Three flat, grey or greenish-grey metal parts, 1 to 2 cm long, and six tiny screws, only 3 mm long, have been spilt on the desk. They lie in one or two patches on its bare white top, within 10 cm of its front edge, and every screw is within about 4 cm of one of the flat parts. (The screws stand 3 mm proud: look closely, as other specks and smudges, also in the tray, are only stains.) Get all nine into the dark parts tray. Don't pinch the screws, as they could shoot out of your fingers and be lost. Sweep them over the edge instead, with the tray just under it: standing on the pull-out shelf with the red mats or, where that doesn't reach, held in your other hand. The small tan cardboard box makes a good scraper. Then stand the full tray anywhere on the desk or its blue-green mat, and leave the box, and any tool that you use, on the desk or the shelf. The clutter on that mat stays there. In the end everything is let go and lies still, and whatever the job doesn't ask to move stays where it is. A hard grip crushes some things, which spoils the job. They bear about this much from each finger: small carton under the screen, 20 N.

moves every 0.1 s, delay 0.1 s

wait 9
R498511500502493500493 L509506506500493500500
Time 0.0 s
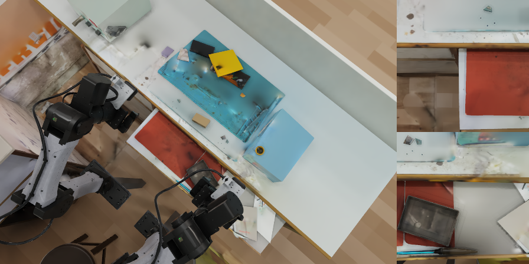C580 R521710247532588536576500435094 L447711311529589536576501436094

R497523499503485500493 L518512511499487501500
R495537499506475499486 L537525510495487502500
R494538503510466497489 L550535509492488503500
R493538508514460495484 L556542504490491505500
R493537512516456493489 L556544501489492506500
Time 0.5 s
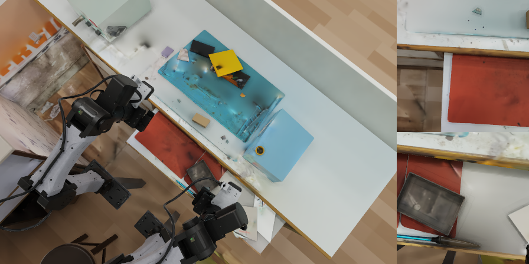C580 R520726243518589541586506449075 L460719312524592531580499440094

R493538513517454492484 L555543499490493507500
R492537513518453492489 L555540500491494507500
R493539512518454493484 L555535500492494508495
R492543510517454495489 L553532500492494508495
R490544508517455495484 L551533499491496509495
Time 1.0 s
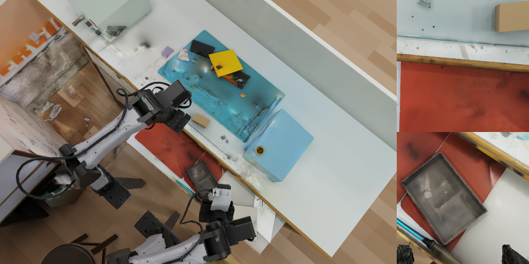C580 R517745243493582556599511496049 L484739311513598515582498443091

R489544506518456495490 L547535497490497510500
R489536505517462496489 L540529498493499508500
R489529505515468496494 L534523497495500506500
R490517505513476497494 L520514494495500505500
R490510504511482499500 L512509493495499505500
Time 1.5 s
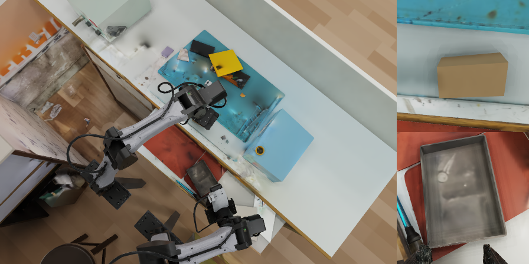C580 R516764243469576557590506542031 L505752315508599510582499443088

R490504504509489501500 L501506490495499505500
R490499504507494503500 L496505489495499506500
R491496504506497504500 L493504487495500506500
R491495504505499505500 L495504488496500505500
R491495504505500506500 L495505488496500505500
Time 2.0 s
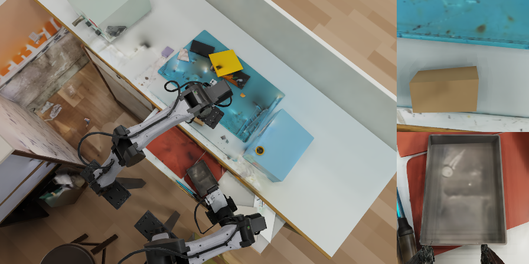C580 R516766243465575556584499553029 L508753316507599509583499444088

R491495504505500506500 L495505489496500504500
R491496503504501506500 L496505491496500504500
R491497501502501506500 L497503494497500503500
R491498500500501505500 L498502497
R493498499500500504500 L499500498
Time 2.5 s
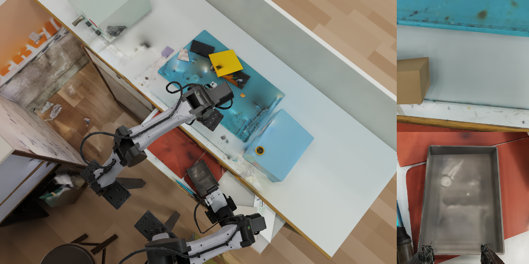C580 R515765244463572560584499554029 L507754314503600506583501444088

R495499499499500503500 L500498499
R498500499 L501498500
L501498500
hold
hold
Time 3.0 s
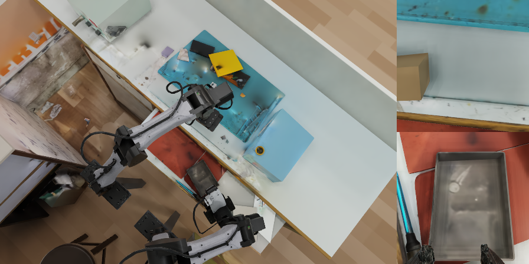C580 R513765244461570559584502554029 L506754313502600505583501444088

hold
R499507507498503501500 L500500515505502494500
R497514514497505502500 L500500530510505489500
R490524524496506504500 L478504536509502491505
R485529534496506504500 L461496541509497492505
R477530531496502505500 L464497532507496494500
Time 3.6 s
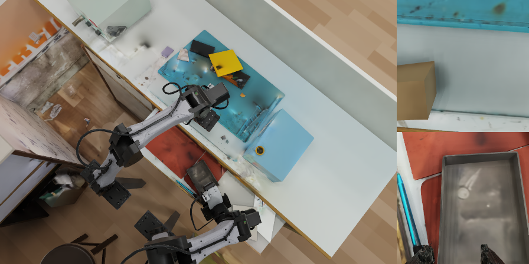C580 R508770247458570557585509552029 L502761316502600505582501443091

R473530526496499506500 L476504520506498495500
R485528518498500503500 L493516510503501497500
R496528514 L501525505500503499500
R506525511501502497500 L504523507501503498500
R509523510503502496500 L504528507501502499500
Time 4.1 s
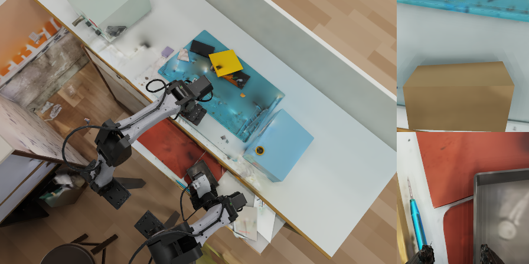C580 R497781252449569551582522553029 L492766320502600505585501447092

R505516507503501495500 L501526505
R499509504503501495500 L501519505
R500503504503501495500 L501511505
R503503503501500495500 L500507504
R505503502500500495500 L499508504501502499495
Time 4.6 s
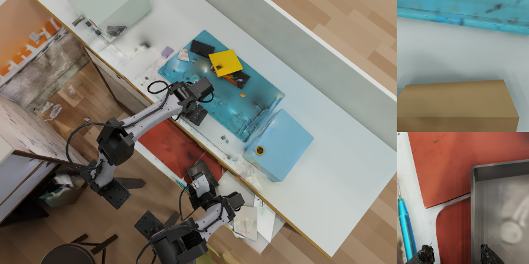C580 R496785253449568553583522552029 L493771321502600505585501447092

R505503502500500495500 L499507503501502499495
R505503502500500495500 L499506503501502499494
R505503502500500495500 L500502503501501499494
R505503502500500495500 L500499503501501499494
R505503502500499495500 L500498501501500500494
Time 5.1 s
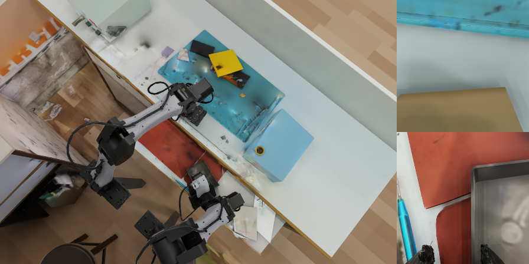C580 R496785253449568554583521552029 L493773321502600505584501445083

R505503502499499495500 L499499500500500500494
R505503501499499496500 L499499500500500500494
R504503500499500497500 L499499500500500500494
R503503499 L499499500500500500494
R503503498 L499498500500499500494
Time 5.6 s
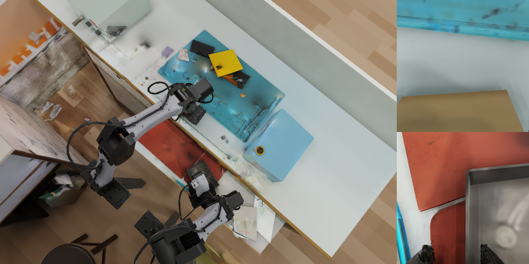C580 R497785254451568554583519552029 L493773321503600505583501445073

R503502498 L499498500500499500494
R503502499 L499498500500499500494
R503502499 L499498501500499500494
R502502499 L500499501500499500494
R502502499 L500499501500499500494
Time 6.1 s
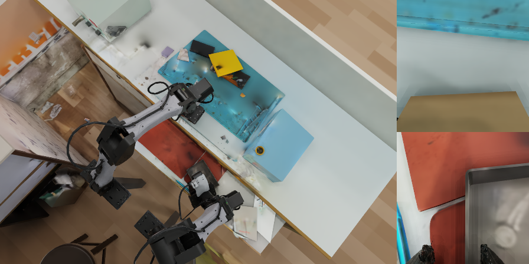C580 R497785254451569554583519552029 L493773321503600505583501445062

R502501499 L500498501500499500495
R501501499
R501501499
R501501499 L500499501500500500507
R501501499
R501501499499499499471
R501501499499499499471
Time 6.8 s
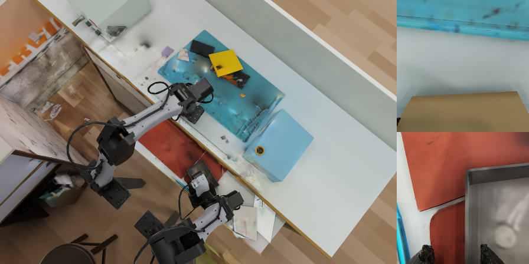C580 R497785254452569554584517552019 L493773321503600505583501445061

R497500497499500502490
R496499497
R495499497
R495499498
R495499498
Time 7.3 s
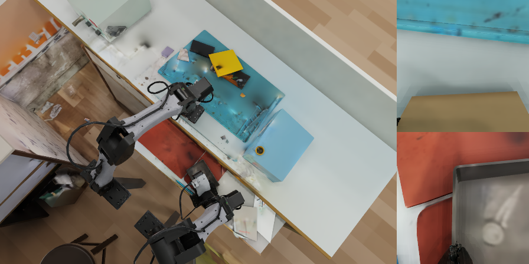C580 R498786255453570554584515552002 L493773322503600506584501445061

R495499498
R495492498499499502498 L499488499
R495486499499498503498 L499475498
R496486504498493503498 L505461487502499500500
R498488510499488503498 L509454475502499500500
R498492517501483504498 L515455457504501499500
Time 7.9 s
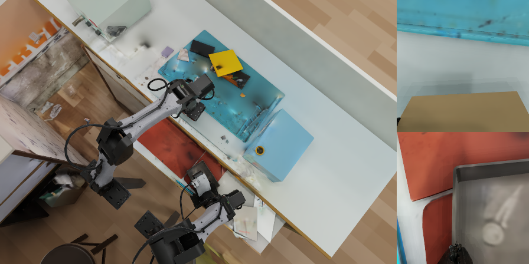C580 R499785253452573549582517554002 L495766322504600507584500446061

R497496521503481506498 L524452443506504497500
R497498522503483506498 L526451437509506496500
R498498521503486506498 L526451440510505496500
R499497519503492506498 L525453445511505496500
R502497518504496505498 L524455448511505496500
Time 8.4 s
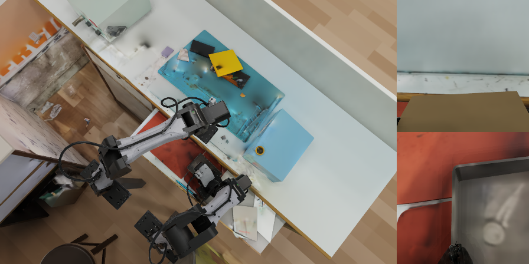C580 R502785260441573535568520571002 L509750297509599511577500436061

R503498518504499504498 L525459453510506494500
R505498520504500504498 L527463457509507493500
R504498518504501504498 L521475471508505495500
R502498515504501504498 L516487482506503497500
R500498512504502503498 L507503494505500501500
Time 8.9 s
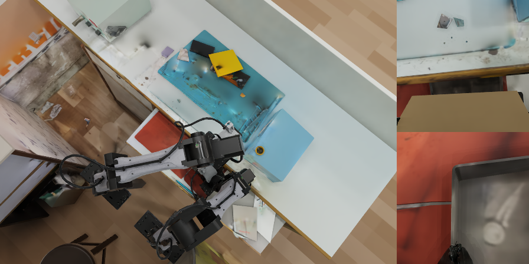C580 R503786263440573533565521573002 L520735280523596517569496428061

R499498511504502503498 L503510500504499503500
R499498511504502503498 L502509502504499503500
R499498511504502503498 L502508501503499503500
R499498511504502503498 L502508501503499503500
R499498510504502503498 L503507501503499502500
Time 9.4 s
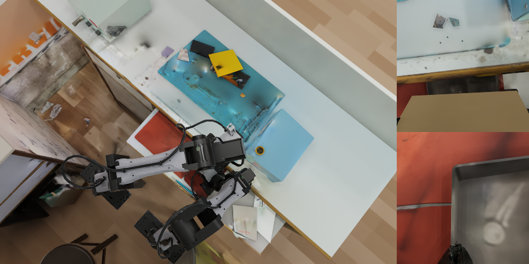C580 R503786263439572533565521573002 L520735280522596517569498428061

R500498507503502502498 L503505500503500501500
R501498506503502501498 L502502499
R501498505503501501498
R500498504
R500498503 L500502501
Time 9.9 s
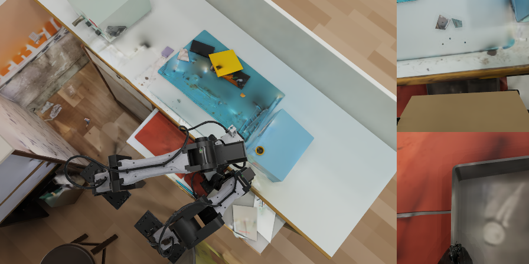C580 R503786265438570535566522572002 L521736279520596520569501428061

R500498502
R500498501
hold
hold
L502499500
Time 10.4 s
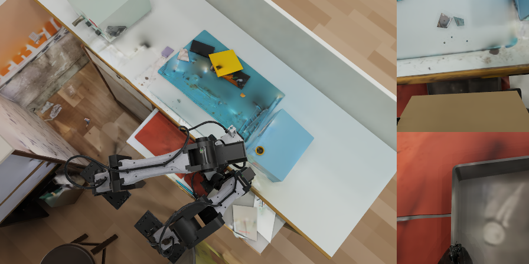C580 R503785265438570536566521572002 L520737279519596520569501428061

L502498500
L502498501
R495492504504501504527 L502498500
R490484509508502508527 L502498500
R487478511511503511518
R485474511512503514500
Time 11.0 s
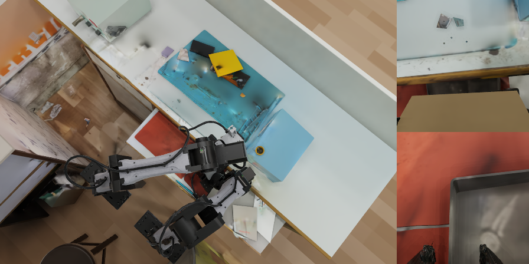C580 R503784267437566541567520572028 L520737279519596520569501428061

R488467508508502511500
R493461506504501508500
R495461501501500505500
R492462496
R485471481498498499500
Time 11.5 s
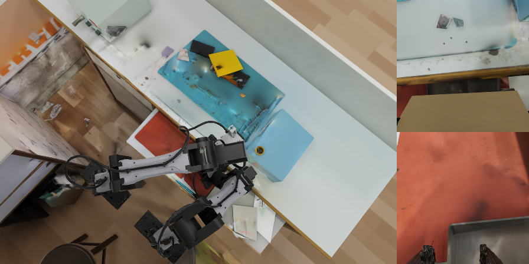C580 R501775271432556548567520572028 L521736280519596520569501428061

R481480469495496495500
R478490459492496493500
R476500452489496493500
R480506455489497494500
R483509459490498494500
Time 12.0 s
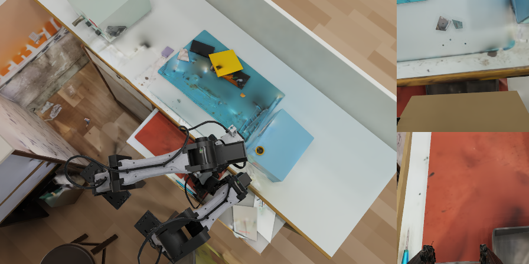C580 R495770263434560545566518573028 L521736280520596520569501428061

R490514469491497493500
R497519476491497492500
R503516484494497492500
R503511487495498494500
R501507488496499496500
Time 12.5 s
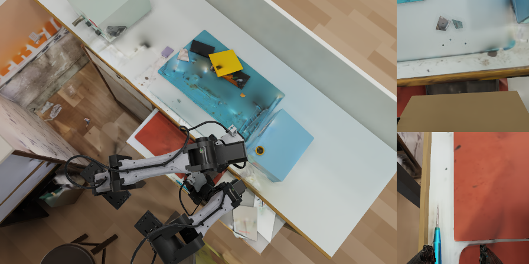C580 R492773256436566539566520573028 L521736280520596520569501428061

R500505489496499497500
R499505489496499497500
R499505489496499497500
R499503490497500498500
R500501494
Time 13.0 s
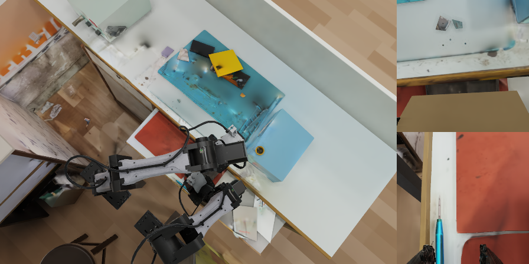C580 R492775254437568537565521573028 L521736280520596520569501428061

R501499497
hold
hold
hold
hold
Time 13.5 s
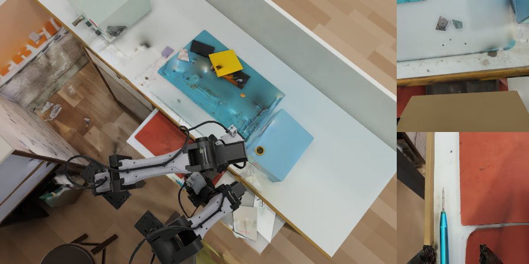C580 R493775253438570536566521572028 L521736280520596520569501428061

L505510507
L511519515
L521534526
L528547536
L532554542
L535554543
L535547539500502497500
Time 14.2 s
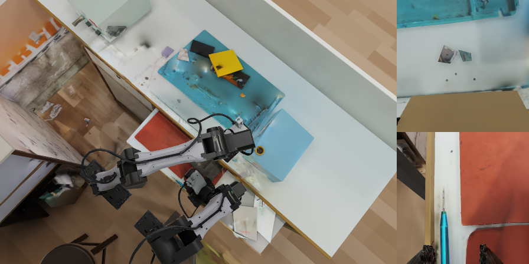C580 R493775253438570536566521572028 L528752290516597520571503429061

L535541535501503495500
L525534524501503495500
L516530514500503496500
L509526506500502497500
L505527503
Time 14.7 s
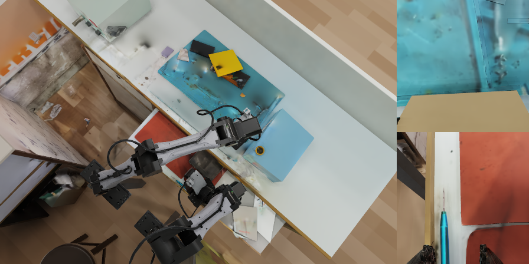C580 R493775253438570536566521572028 L537768301518596521570502429061

L499519497499501500500
L495508493498501500500
L485502480496501503500
L475500470494501505500
L467499460492501508500
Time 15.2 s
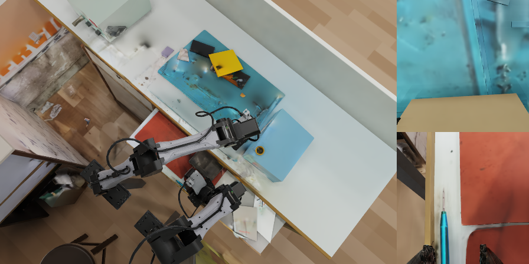C580 R493775253438570536566521572028 L536773301519596521570501429061

L462498453490501510500
L461497451491501508500
L458495451492500507500
L457495453494500505500
L461494455496499503500
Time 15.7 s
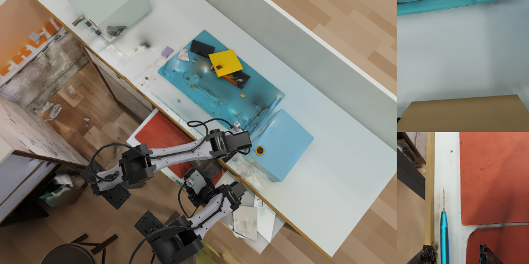C580 R493775253438570536566521572028 L526774287512598514569502428061

L468480462497499501500
L474465468
L485456481500499497500
L488452491502498496500
L493442500504498494500
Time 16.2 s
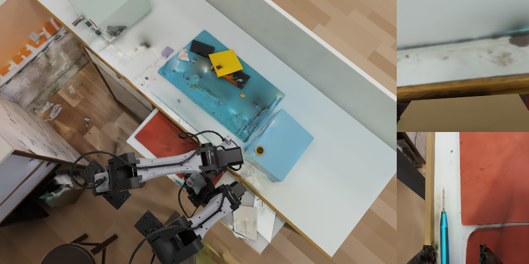C580 R493775253438570536566521572028 L518768276511599512568502427061

L498433504506498492500
L501424507506499492500
L499421509507499494500
L495434508506499497500
L489455507505499502500
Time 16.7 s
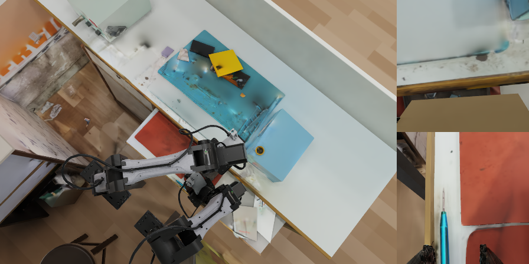C580 R493775253438569537566521572028 L525739278528594518569493428061

L483488505503499508500
L483506503502499511500
L484512503501499510500
L488507503502500507500
L491502504502500504500
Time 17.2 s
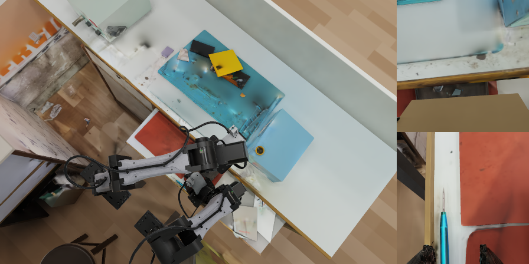C580 R493775253438569537566521572028 L523736278523596518569497428061

L492500504502500503500
L493500504502500503500
L495500502
L497500501
hold
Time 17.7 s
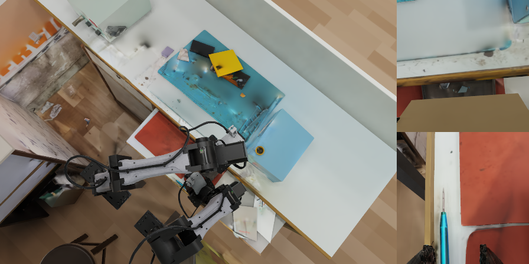C580 R493775253438569537566521572028 L521736279521596519570500428061

hold
hold
hold
R506497509499501501500 L496499506500502499500
R512495517497502503500 L492499511499503499500
R525495530498501501500 L481500520499505500500
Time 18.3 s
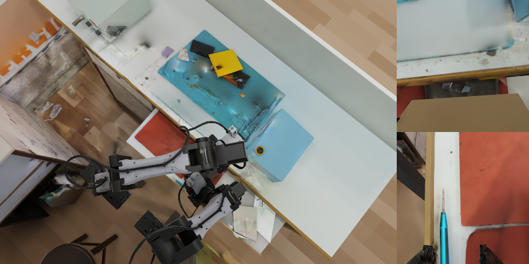C580 R493775254438570537566520572028 L520738280519596520568502427061

R534497539499500501500 L475493528498506497500
R524505532498500503500 L469486533497506495500
R513512522496500504500 L467483533496506494500
R502520510495501505500 L467486532496506494500
R500525507496501504500 L467491530496506496500
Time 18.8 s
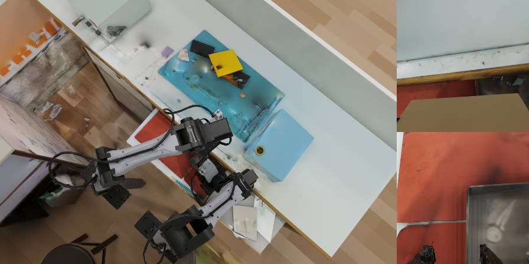C580 R504775264440570538566517573028 L506740294512598518566506426061

R502529506497501502500 L467493530496505496500
R501532505 L467493530496505496500
R497526502498501502500 L466493530496504496500
R494519499498501503500 L466492530496504495500
R495512500498500502500 L469492528496501495500
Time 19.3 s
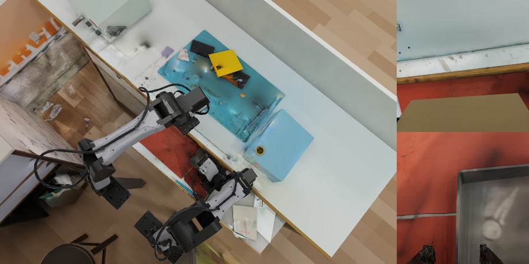C580 R504782265439570538566518573028 L489740310508599514566505425061

R497509502498500502500 L470493526497499495500
R497509502498500502500 L478492518498498495500
R497508502498500502500 L485492512498498495500
R497508502498500502500 L492492505498500495500
R497508502497500502500 L495492502498501495500
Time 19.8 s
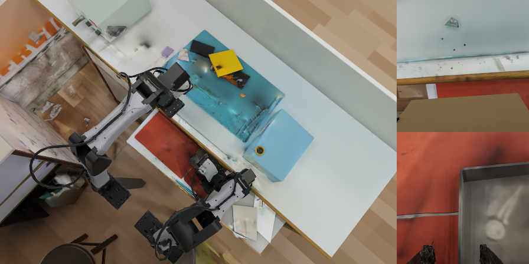C580 R504783265440570538566517573028 L477740322507599514570505429061

R497508501497500503472 L498492499498501494500
R497506501498501502472 L501492497498501494500
R500502501499501501490 L503493495498501494500
L504492494498501494500
L504492494498500494500
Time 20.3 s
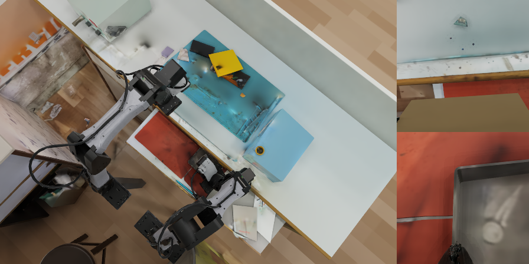C580 R503785265438569537566520573002 L476740324507599514569505428061

L504492494498500494500
L503493495498500495500
L502493497499500496500
R495500493500502499499 L501494498
R489498487500503499498 L500496499
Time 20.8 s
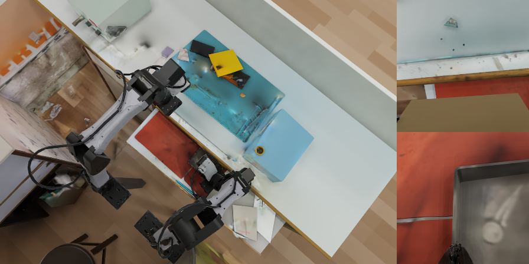C580 R503785265438569537566520572002 L477739323511599511569500428061

R475494494499507500498 L500498499
R465490502498510500498
R456486517498510499498
R453482529499509498498
R455480541502508497498
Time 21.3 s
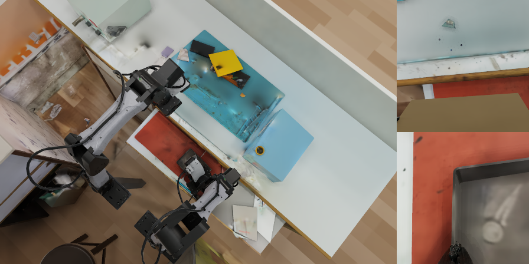C580 R488784265439569538570525567002 L477738322512599511569500428061

R458479549505508498498
R462482556508506498498
R464485559509505498498
R468489558509502498498
R471493557509500497498
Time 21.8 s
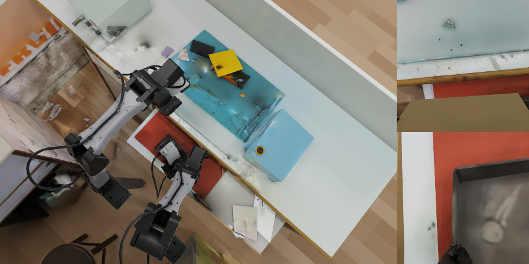C580 R466782279439571536570526567002 L477738322512599511569500428061

R478501550507498497498
R483504546506496496498
R495505541505498496498
R503506538504500496498
R514505533503502496498
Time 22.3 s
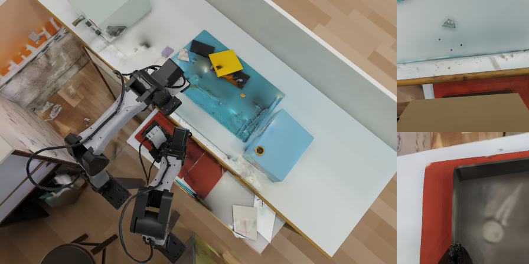C580 R454784295435568534564524573002 L477738322512599511569500428061

R521506528502502496498
R519506518501502496498
R515505510500501495498
R513505502500502495498
R513505501500502495498
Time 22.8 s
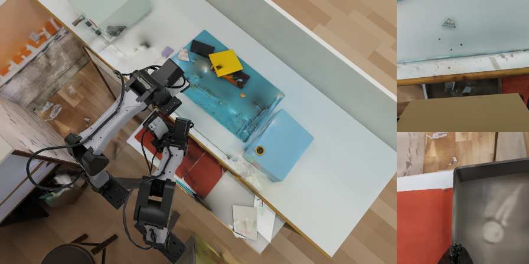C580 R456784302435567535564523573002 L477738322512599511569500428061

R513505501500502495498
R513505501500501495498
R512505501500501495498
R511505501499501495498
R508505500499501496498
R506504500499501496498
R505504500499501497498
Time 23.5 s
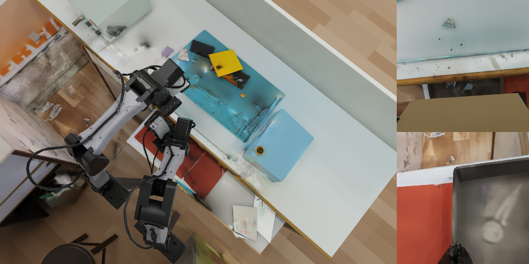C580 R457784303436568536564523573002 L477738322512599511569500428061

R505504499499501497498
R504504499499501497498
R504504499499501497498
R504504499499501497498
R503504499
R503504499
R503504499
R503504499
R503504499
R503504499
R503504499
R503504499
R498496504503500502527
R493489508507498506527
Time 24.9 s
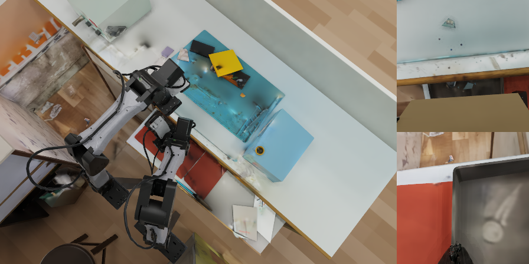C580 R458785303437569536565521573006 L477738322512599511569500428061

R487479512510497512518
R484474514513496515500
R486463516512496514500
R487451516511495513500
R483445512510495513500
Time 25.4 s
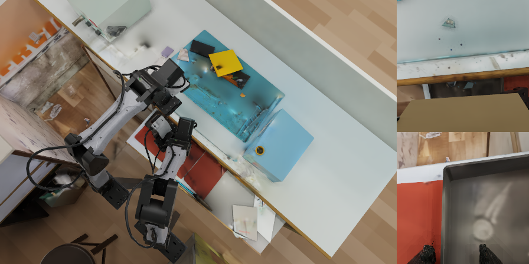C580 R459784304436567538565521573027 L477738322512599511569500428061

R480441508510495513500
R474448494508497510500
R471452485506499507500
R467459475505499505500
R462468468503498504500
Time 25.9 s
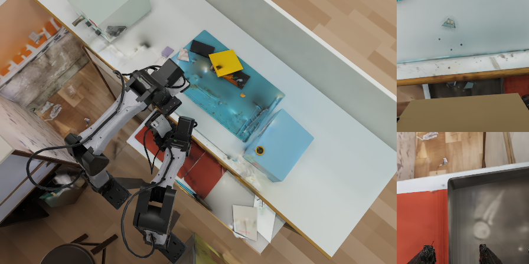C580 R459777301440570539569520570027 L477738322512599511569500428061

R460477469502496505500
R462481472503495505500
R471485483504496506500
R478489491504496506500
R482484501506497507500
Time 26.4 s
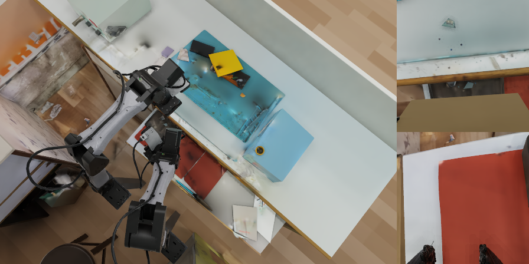C580 R454780289445577533570521569027 L477738322512599511569500428061

R480479505508496509500
R478477505508496510500
R477477505508495511500
R477476505509495511500
R476476505509495511500
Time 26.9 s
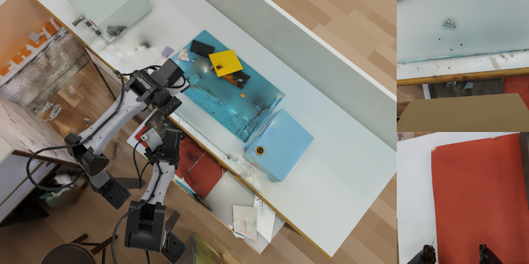C580 R455782289448579532571519568027 L477738322512599511569500428061

R478476504508495511500
R481477504508495511500
R485480504506496510500
R487487502504496509500
R489492499502497507500
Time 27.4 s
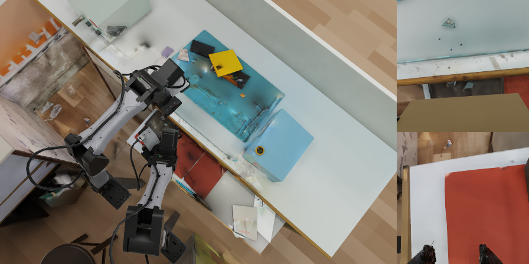C580 R451777290444574536569518570027 L477738322512599511569500428061

R492495498501498505500
R495497498500498504500
R498499499
hold
hold
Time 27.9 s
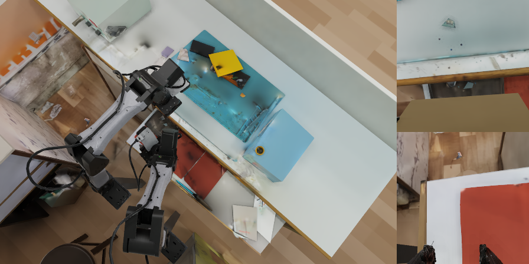C580 R449775290438570536566521572027 L477738322512599511569500428061

R502501500
R502501500
R502501500
R502501500
R502501500
L506511509501500499500
L511523517502500498500
L520542529504500497500
L528559540505500495500
L534570548506500494500
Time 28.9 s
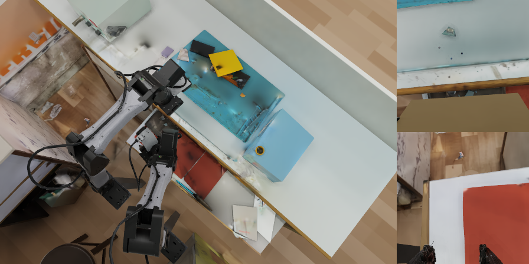C580 R448775290438570535566522572027 L479743325514598513569500428061

L537573552507500493500
L530562542507501493500
L523552532507501494500
L514541521505501495500
L511537516504501496500
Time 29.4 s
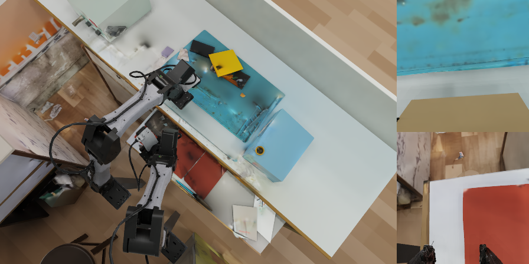C580 R448775290438570535565522572027 L487766336517597517570500429061

L507530511503501497500
L504525508
L493516495499501502500
L483510484496501504500
L474507474494501507500
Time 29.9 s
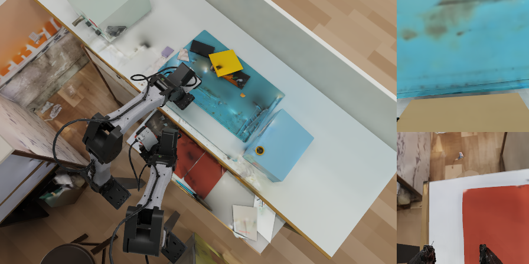C580 R448775290438570535565522572027 L487772337518597518570500429061

L469499468493501507500
L465498464494501507500
L465497463496501505500
L466497464498501503500
L467497466
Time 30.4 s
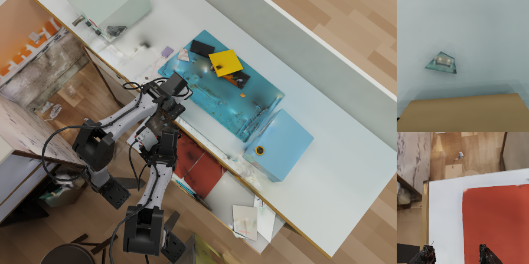C580 R448775290438570535565522572027 L477773325512599510570499428061

L473484472
L479471479
L490459492504501497500
L495456497505501496500
L503444505506501495500
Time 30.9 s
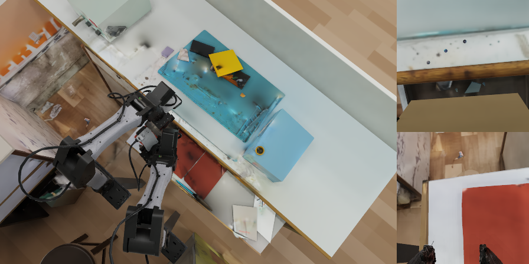C580 R449775290438570535566522572027 L468762315513598512570499428061

L510431510507501493500
L511434510506501494500
L508444505504501496500
L501470498
L497490495
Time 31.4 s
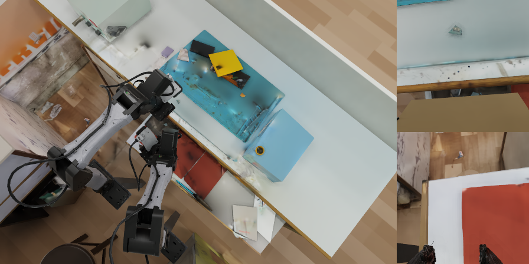C580 R449775290438570535566522572028 L473740321521595522570501429061

L497502494497500502500
L499503497
hold
L502501501
L502501501
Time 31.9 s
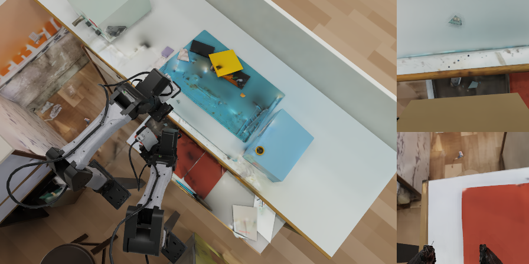C580 R449775290438570535566522572028 L471739319519596520570501429061

L502501501
L502501501
L502501501
L502501501
L502501501
L502501501
L502501501
L508510508
L513518514
L522533525
L529543533
L533548538
L534548541502500498500
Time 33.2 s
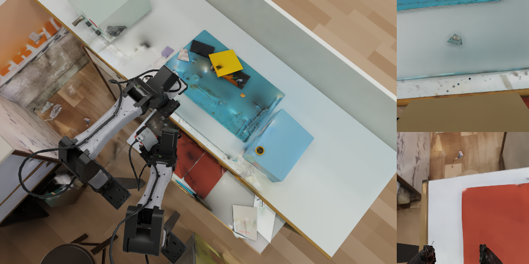C580 R449775290438570535566522572028 L477750326518597517570500429061

L533543540503500497500
L532537539505500495500
L524529529505500495500
L516525520505500496500
L510520513504500496500
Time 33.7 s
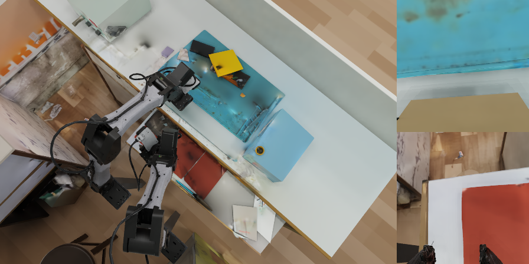C580 R449775290438570535566522572028 L486769336517597517570500428061

L505522509503500497500
L500522503
L498519500
L489509489498501502500
L478504478496501505500
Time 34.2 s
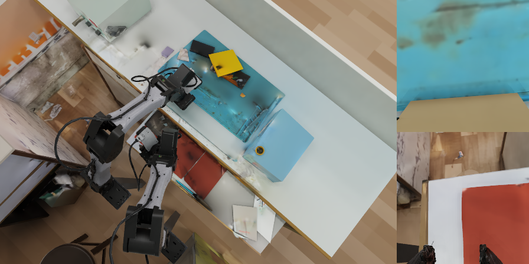C580 R449775290438570535566522572028 L489774339520596520570500428061

L469503467494501507500
L461501459492500509500
L457500456492500508500
L456499455493500508500
L457498455495500506500
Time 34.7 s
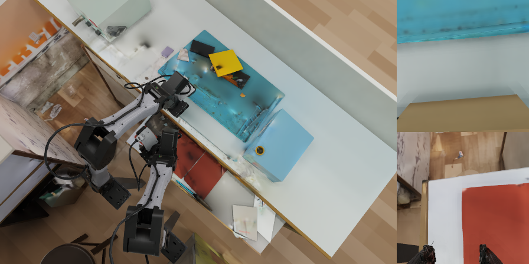C580 R449775290438570535566522572028 L481774329517597517570500428061

L459498457497500505500
L464484464498500504500
L470469471
L483456485502500500500
L490451493503500498500
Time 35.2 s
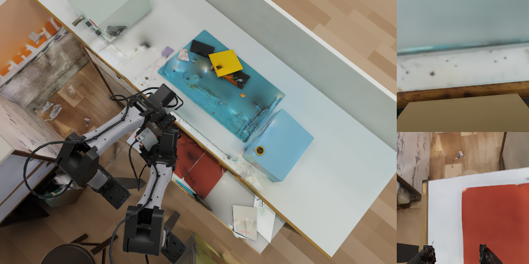C580 R449775290438570535566522572028 L469769316515598514570499428061

L498439502504500497500
L505427508505500496500
L506430507505500496500
L503442503502500498500
L495470494
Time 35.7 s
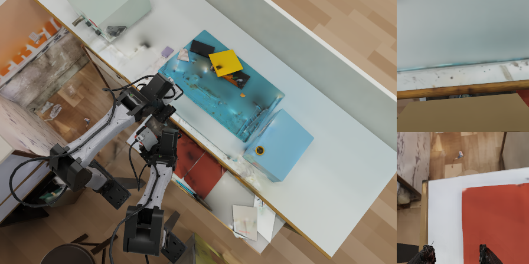C580 R449775290438570535566522572028 L473746321522595522570501428061

L492489490496500503500
L492502489495500504500
L494503491496500503500
L496502494497500502500
L497501495
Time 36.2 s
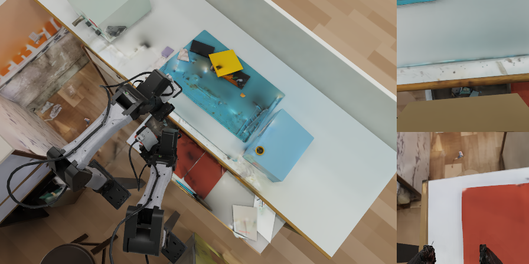C580 R449775290438570535566522572028 L473741320521595522570501428061

L498501496
L499500497
hold
hold
hold
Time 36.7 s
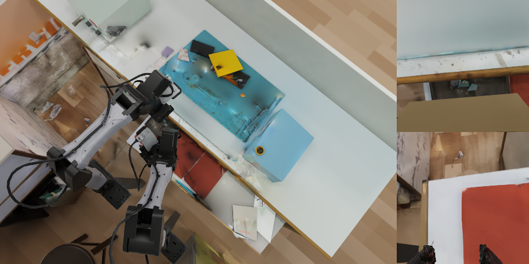C580 R449775290438570535566522572028 L472741319520596519570500428061

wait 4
R505500504498499500500 L499505512502504499500
R510501507496497500500 L497512524503508499500
R521497525499498500500 L487525540503508500500
R530494537502500500500 L477536554503507502500
R524501529 L468543559502505503500
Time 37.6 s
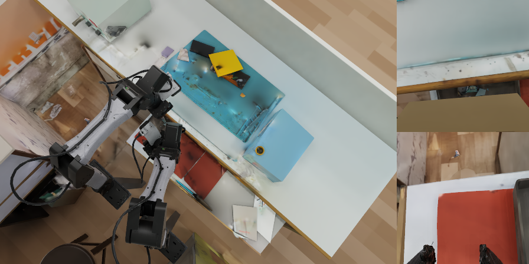C580 R453775297439571535566521572028 L470745325520596518567500426061

R515509516499500502500 L465548557500504504500
R503519500497498502500 L466549551498501504500
R498523496497498503500 L467547547498498503500
R498524496499498502500 L477539534499499501500
R498524498 L486531523501500500500
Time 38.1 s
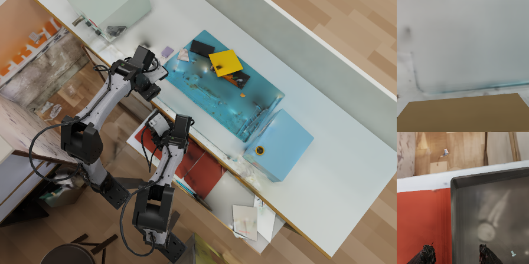C580 R459780304440572535567521571028 L455765343512599511570499428061

R496518495 L495525514
R494513491 L497526508
R494507491 L497523503
R494504493 L496519501
R495504492 L497512501
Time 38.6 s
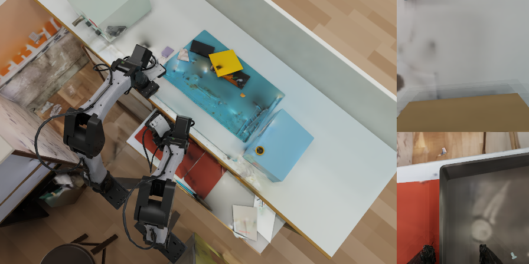C580 R459785304440572536567520571028 L453772347513598513570500429061

R496504492 L496510501
R496504492 L495510499
R496504491 L495510499
R496504491499499502472 L496508498
R497504491498500502472 L497504500
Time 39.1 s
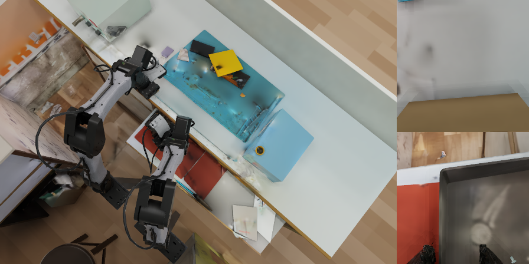C580 R458785304440570537567519572019 L453774347513598513569500428061

R498502493498500501490 L497502501500500500526
R499502494 L497501500500499500526
R499502495 L498501500499499501515
R500501496
R500501496
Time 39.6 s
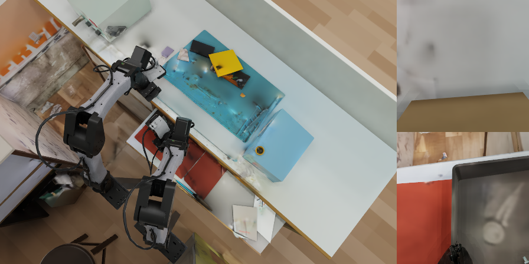C580 R458785304439570537566519572002 L452775347513598512569500428086

R499501496 L500498500
R492499489 L500497500
R486497481497501500498 L500496500
R484483480498501500498 L501482502
R484469486500500499498 L502468503
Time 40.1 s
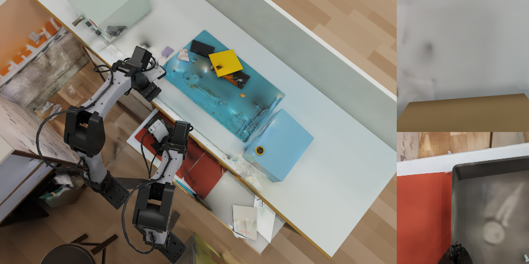C580 R455785297438570535565522572002 L452775347513598512569500428086

R490453497502501498498 L499451505
R496440505505502497498 L494443502
R506444512504500498498 L489446497
R514451519502497498498 L484452494496500501500
R526467534503497499498 L485473490495500502500
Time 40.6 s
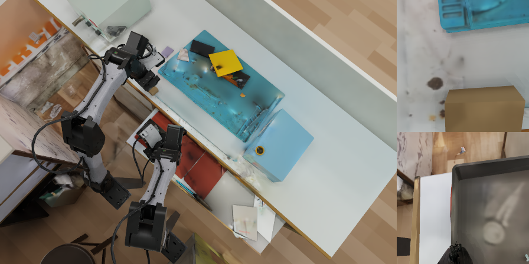C580 R452772292438572531565524572002 L453756353515597518570503428086

R534481541503498499498 L489490488494501502500
R539496545 L495501487494502502500
R537498545 L498502490496502501500
R536494552507499500498 L499501494497502500500
R537491557510501499498 L500501496
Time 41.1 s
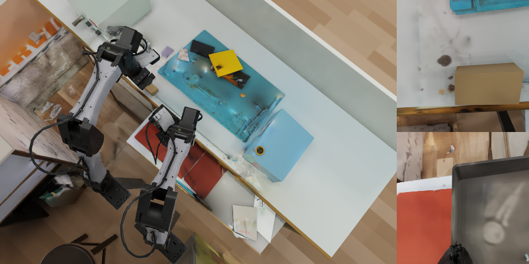C580 R465770307439573530565525571002 L450751351513598515570501429086

R527498545510501500498 L500501496
R517505531508500500498
R508510519506499501498
R505510518507499501498
R504504518508499500498
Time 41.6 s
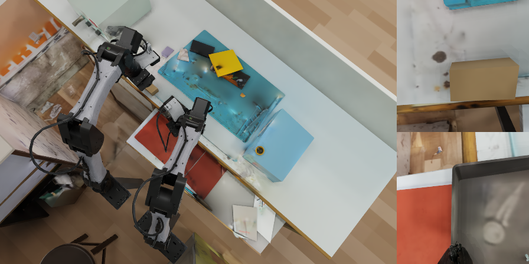C580 R472774316440573532567524571002 L450751350513598512569500428086

R505502517507499500498
R505502515506500500498
R505501514506500500498
R504501514506500500498
R504501513506500500498
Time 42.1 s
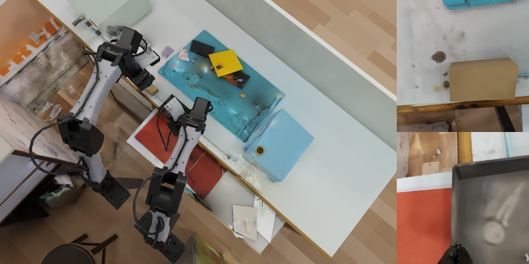C580 R473774317440572534566522571002 L450751350514598512569500428086

R504500512505500500498
R504498509503500500498
R504498508503500499527
R503498507502500499527
R504498505502500498518
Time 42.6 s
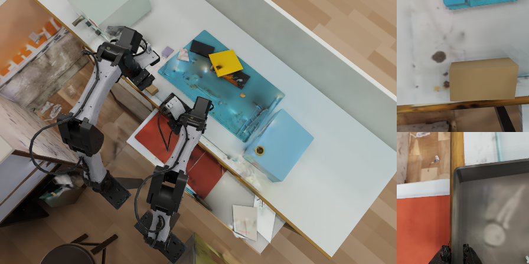C580 R472774319438570536565521572019 L450751350514598512569500428086

R505500504501500497500
R505501504501500497500
R505500503
R504500502
R503500501
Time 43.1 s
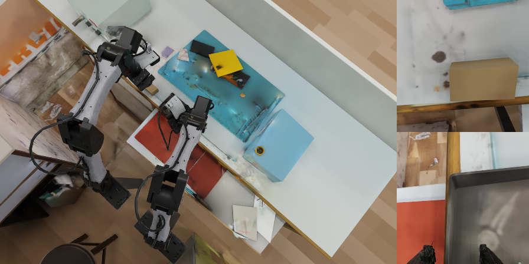C580 R473774320438569536565520573028 L450751350514598512569500428086

R503500500
hold
hold
hold
R502486500
R503472501
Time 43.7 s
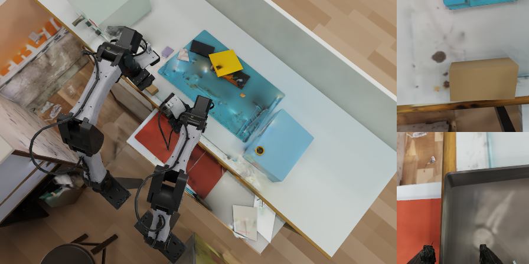C580 R473774320439570537566518573028 L450751350514598512569500428086

R501456495497499502500
R497446484494497504500
R509450468494495504500
R522457456496494504500
R531467459498498504500
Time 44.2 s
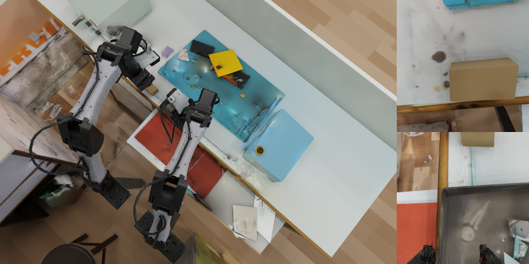C580 R481761319441573535565517574028 L450751350514598512569500428086

R532470470501502503500
R513472483503501503500
R496474491503499503500
R485475495503497503500
R484475496503497504500
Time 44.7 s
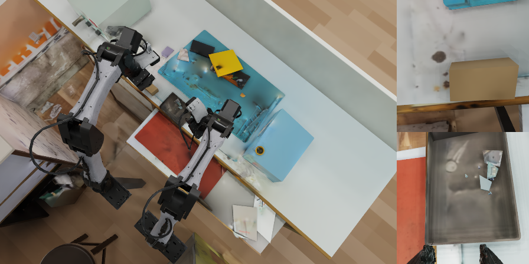C580 R494759313443573537569519570028 L450751350514598512569500428086

R484475496503497503500
R484476497503497504500
R485478497503498503500
R488481499503498503500
R493487500503499502500
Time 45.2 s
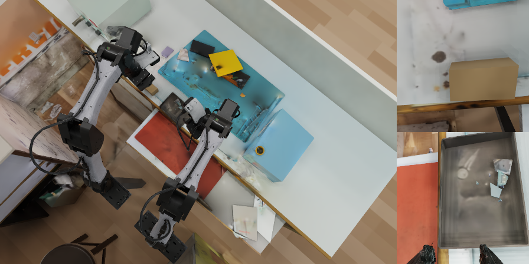C580 R491754312441572537567518572028 L450751350514598512569500428086

R497496500
R500502500
R501504500
R501504500
R501504500
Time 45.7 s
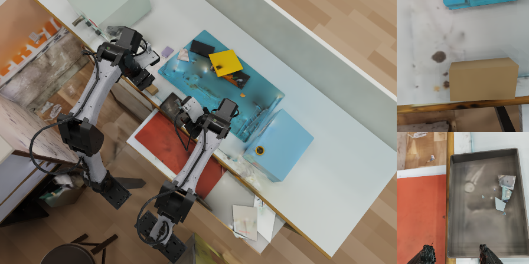C580 R490752312440570538566518573028 L450751350514598512569500428086

R501504500
R501505500
R501504500
R501504500
R501504500
R501504500
R501504500
R501504500
R501504500
R501504500
R501503500
R501503500
R501503500
R501502500
hold
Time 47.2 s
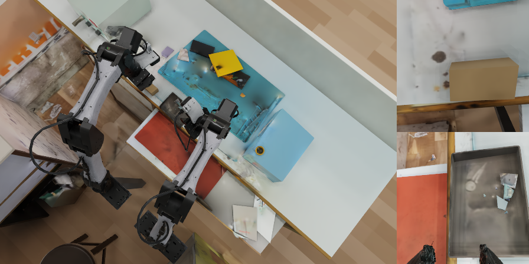C580 R490753312440570537566518573028 L450751350514598512569500428086

done
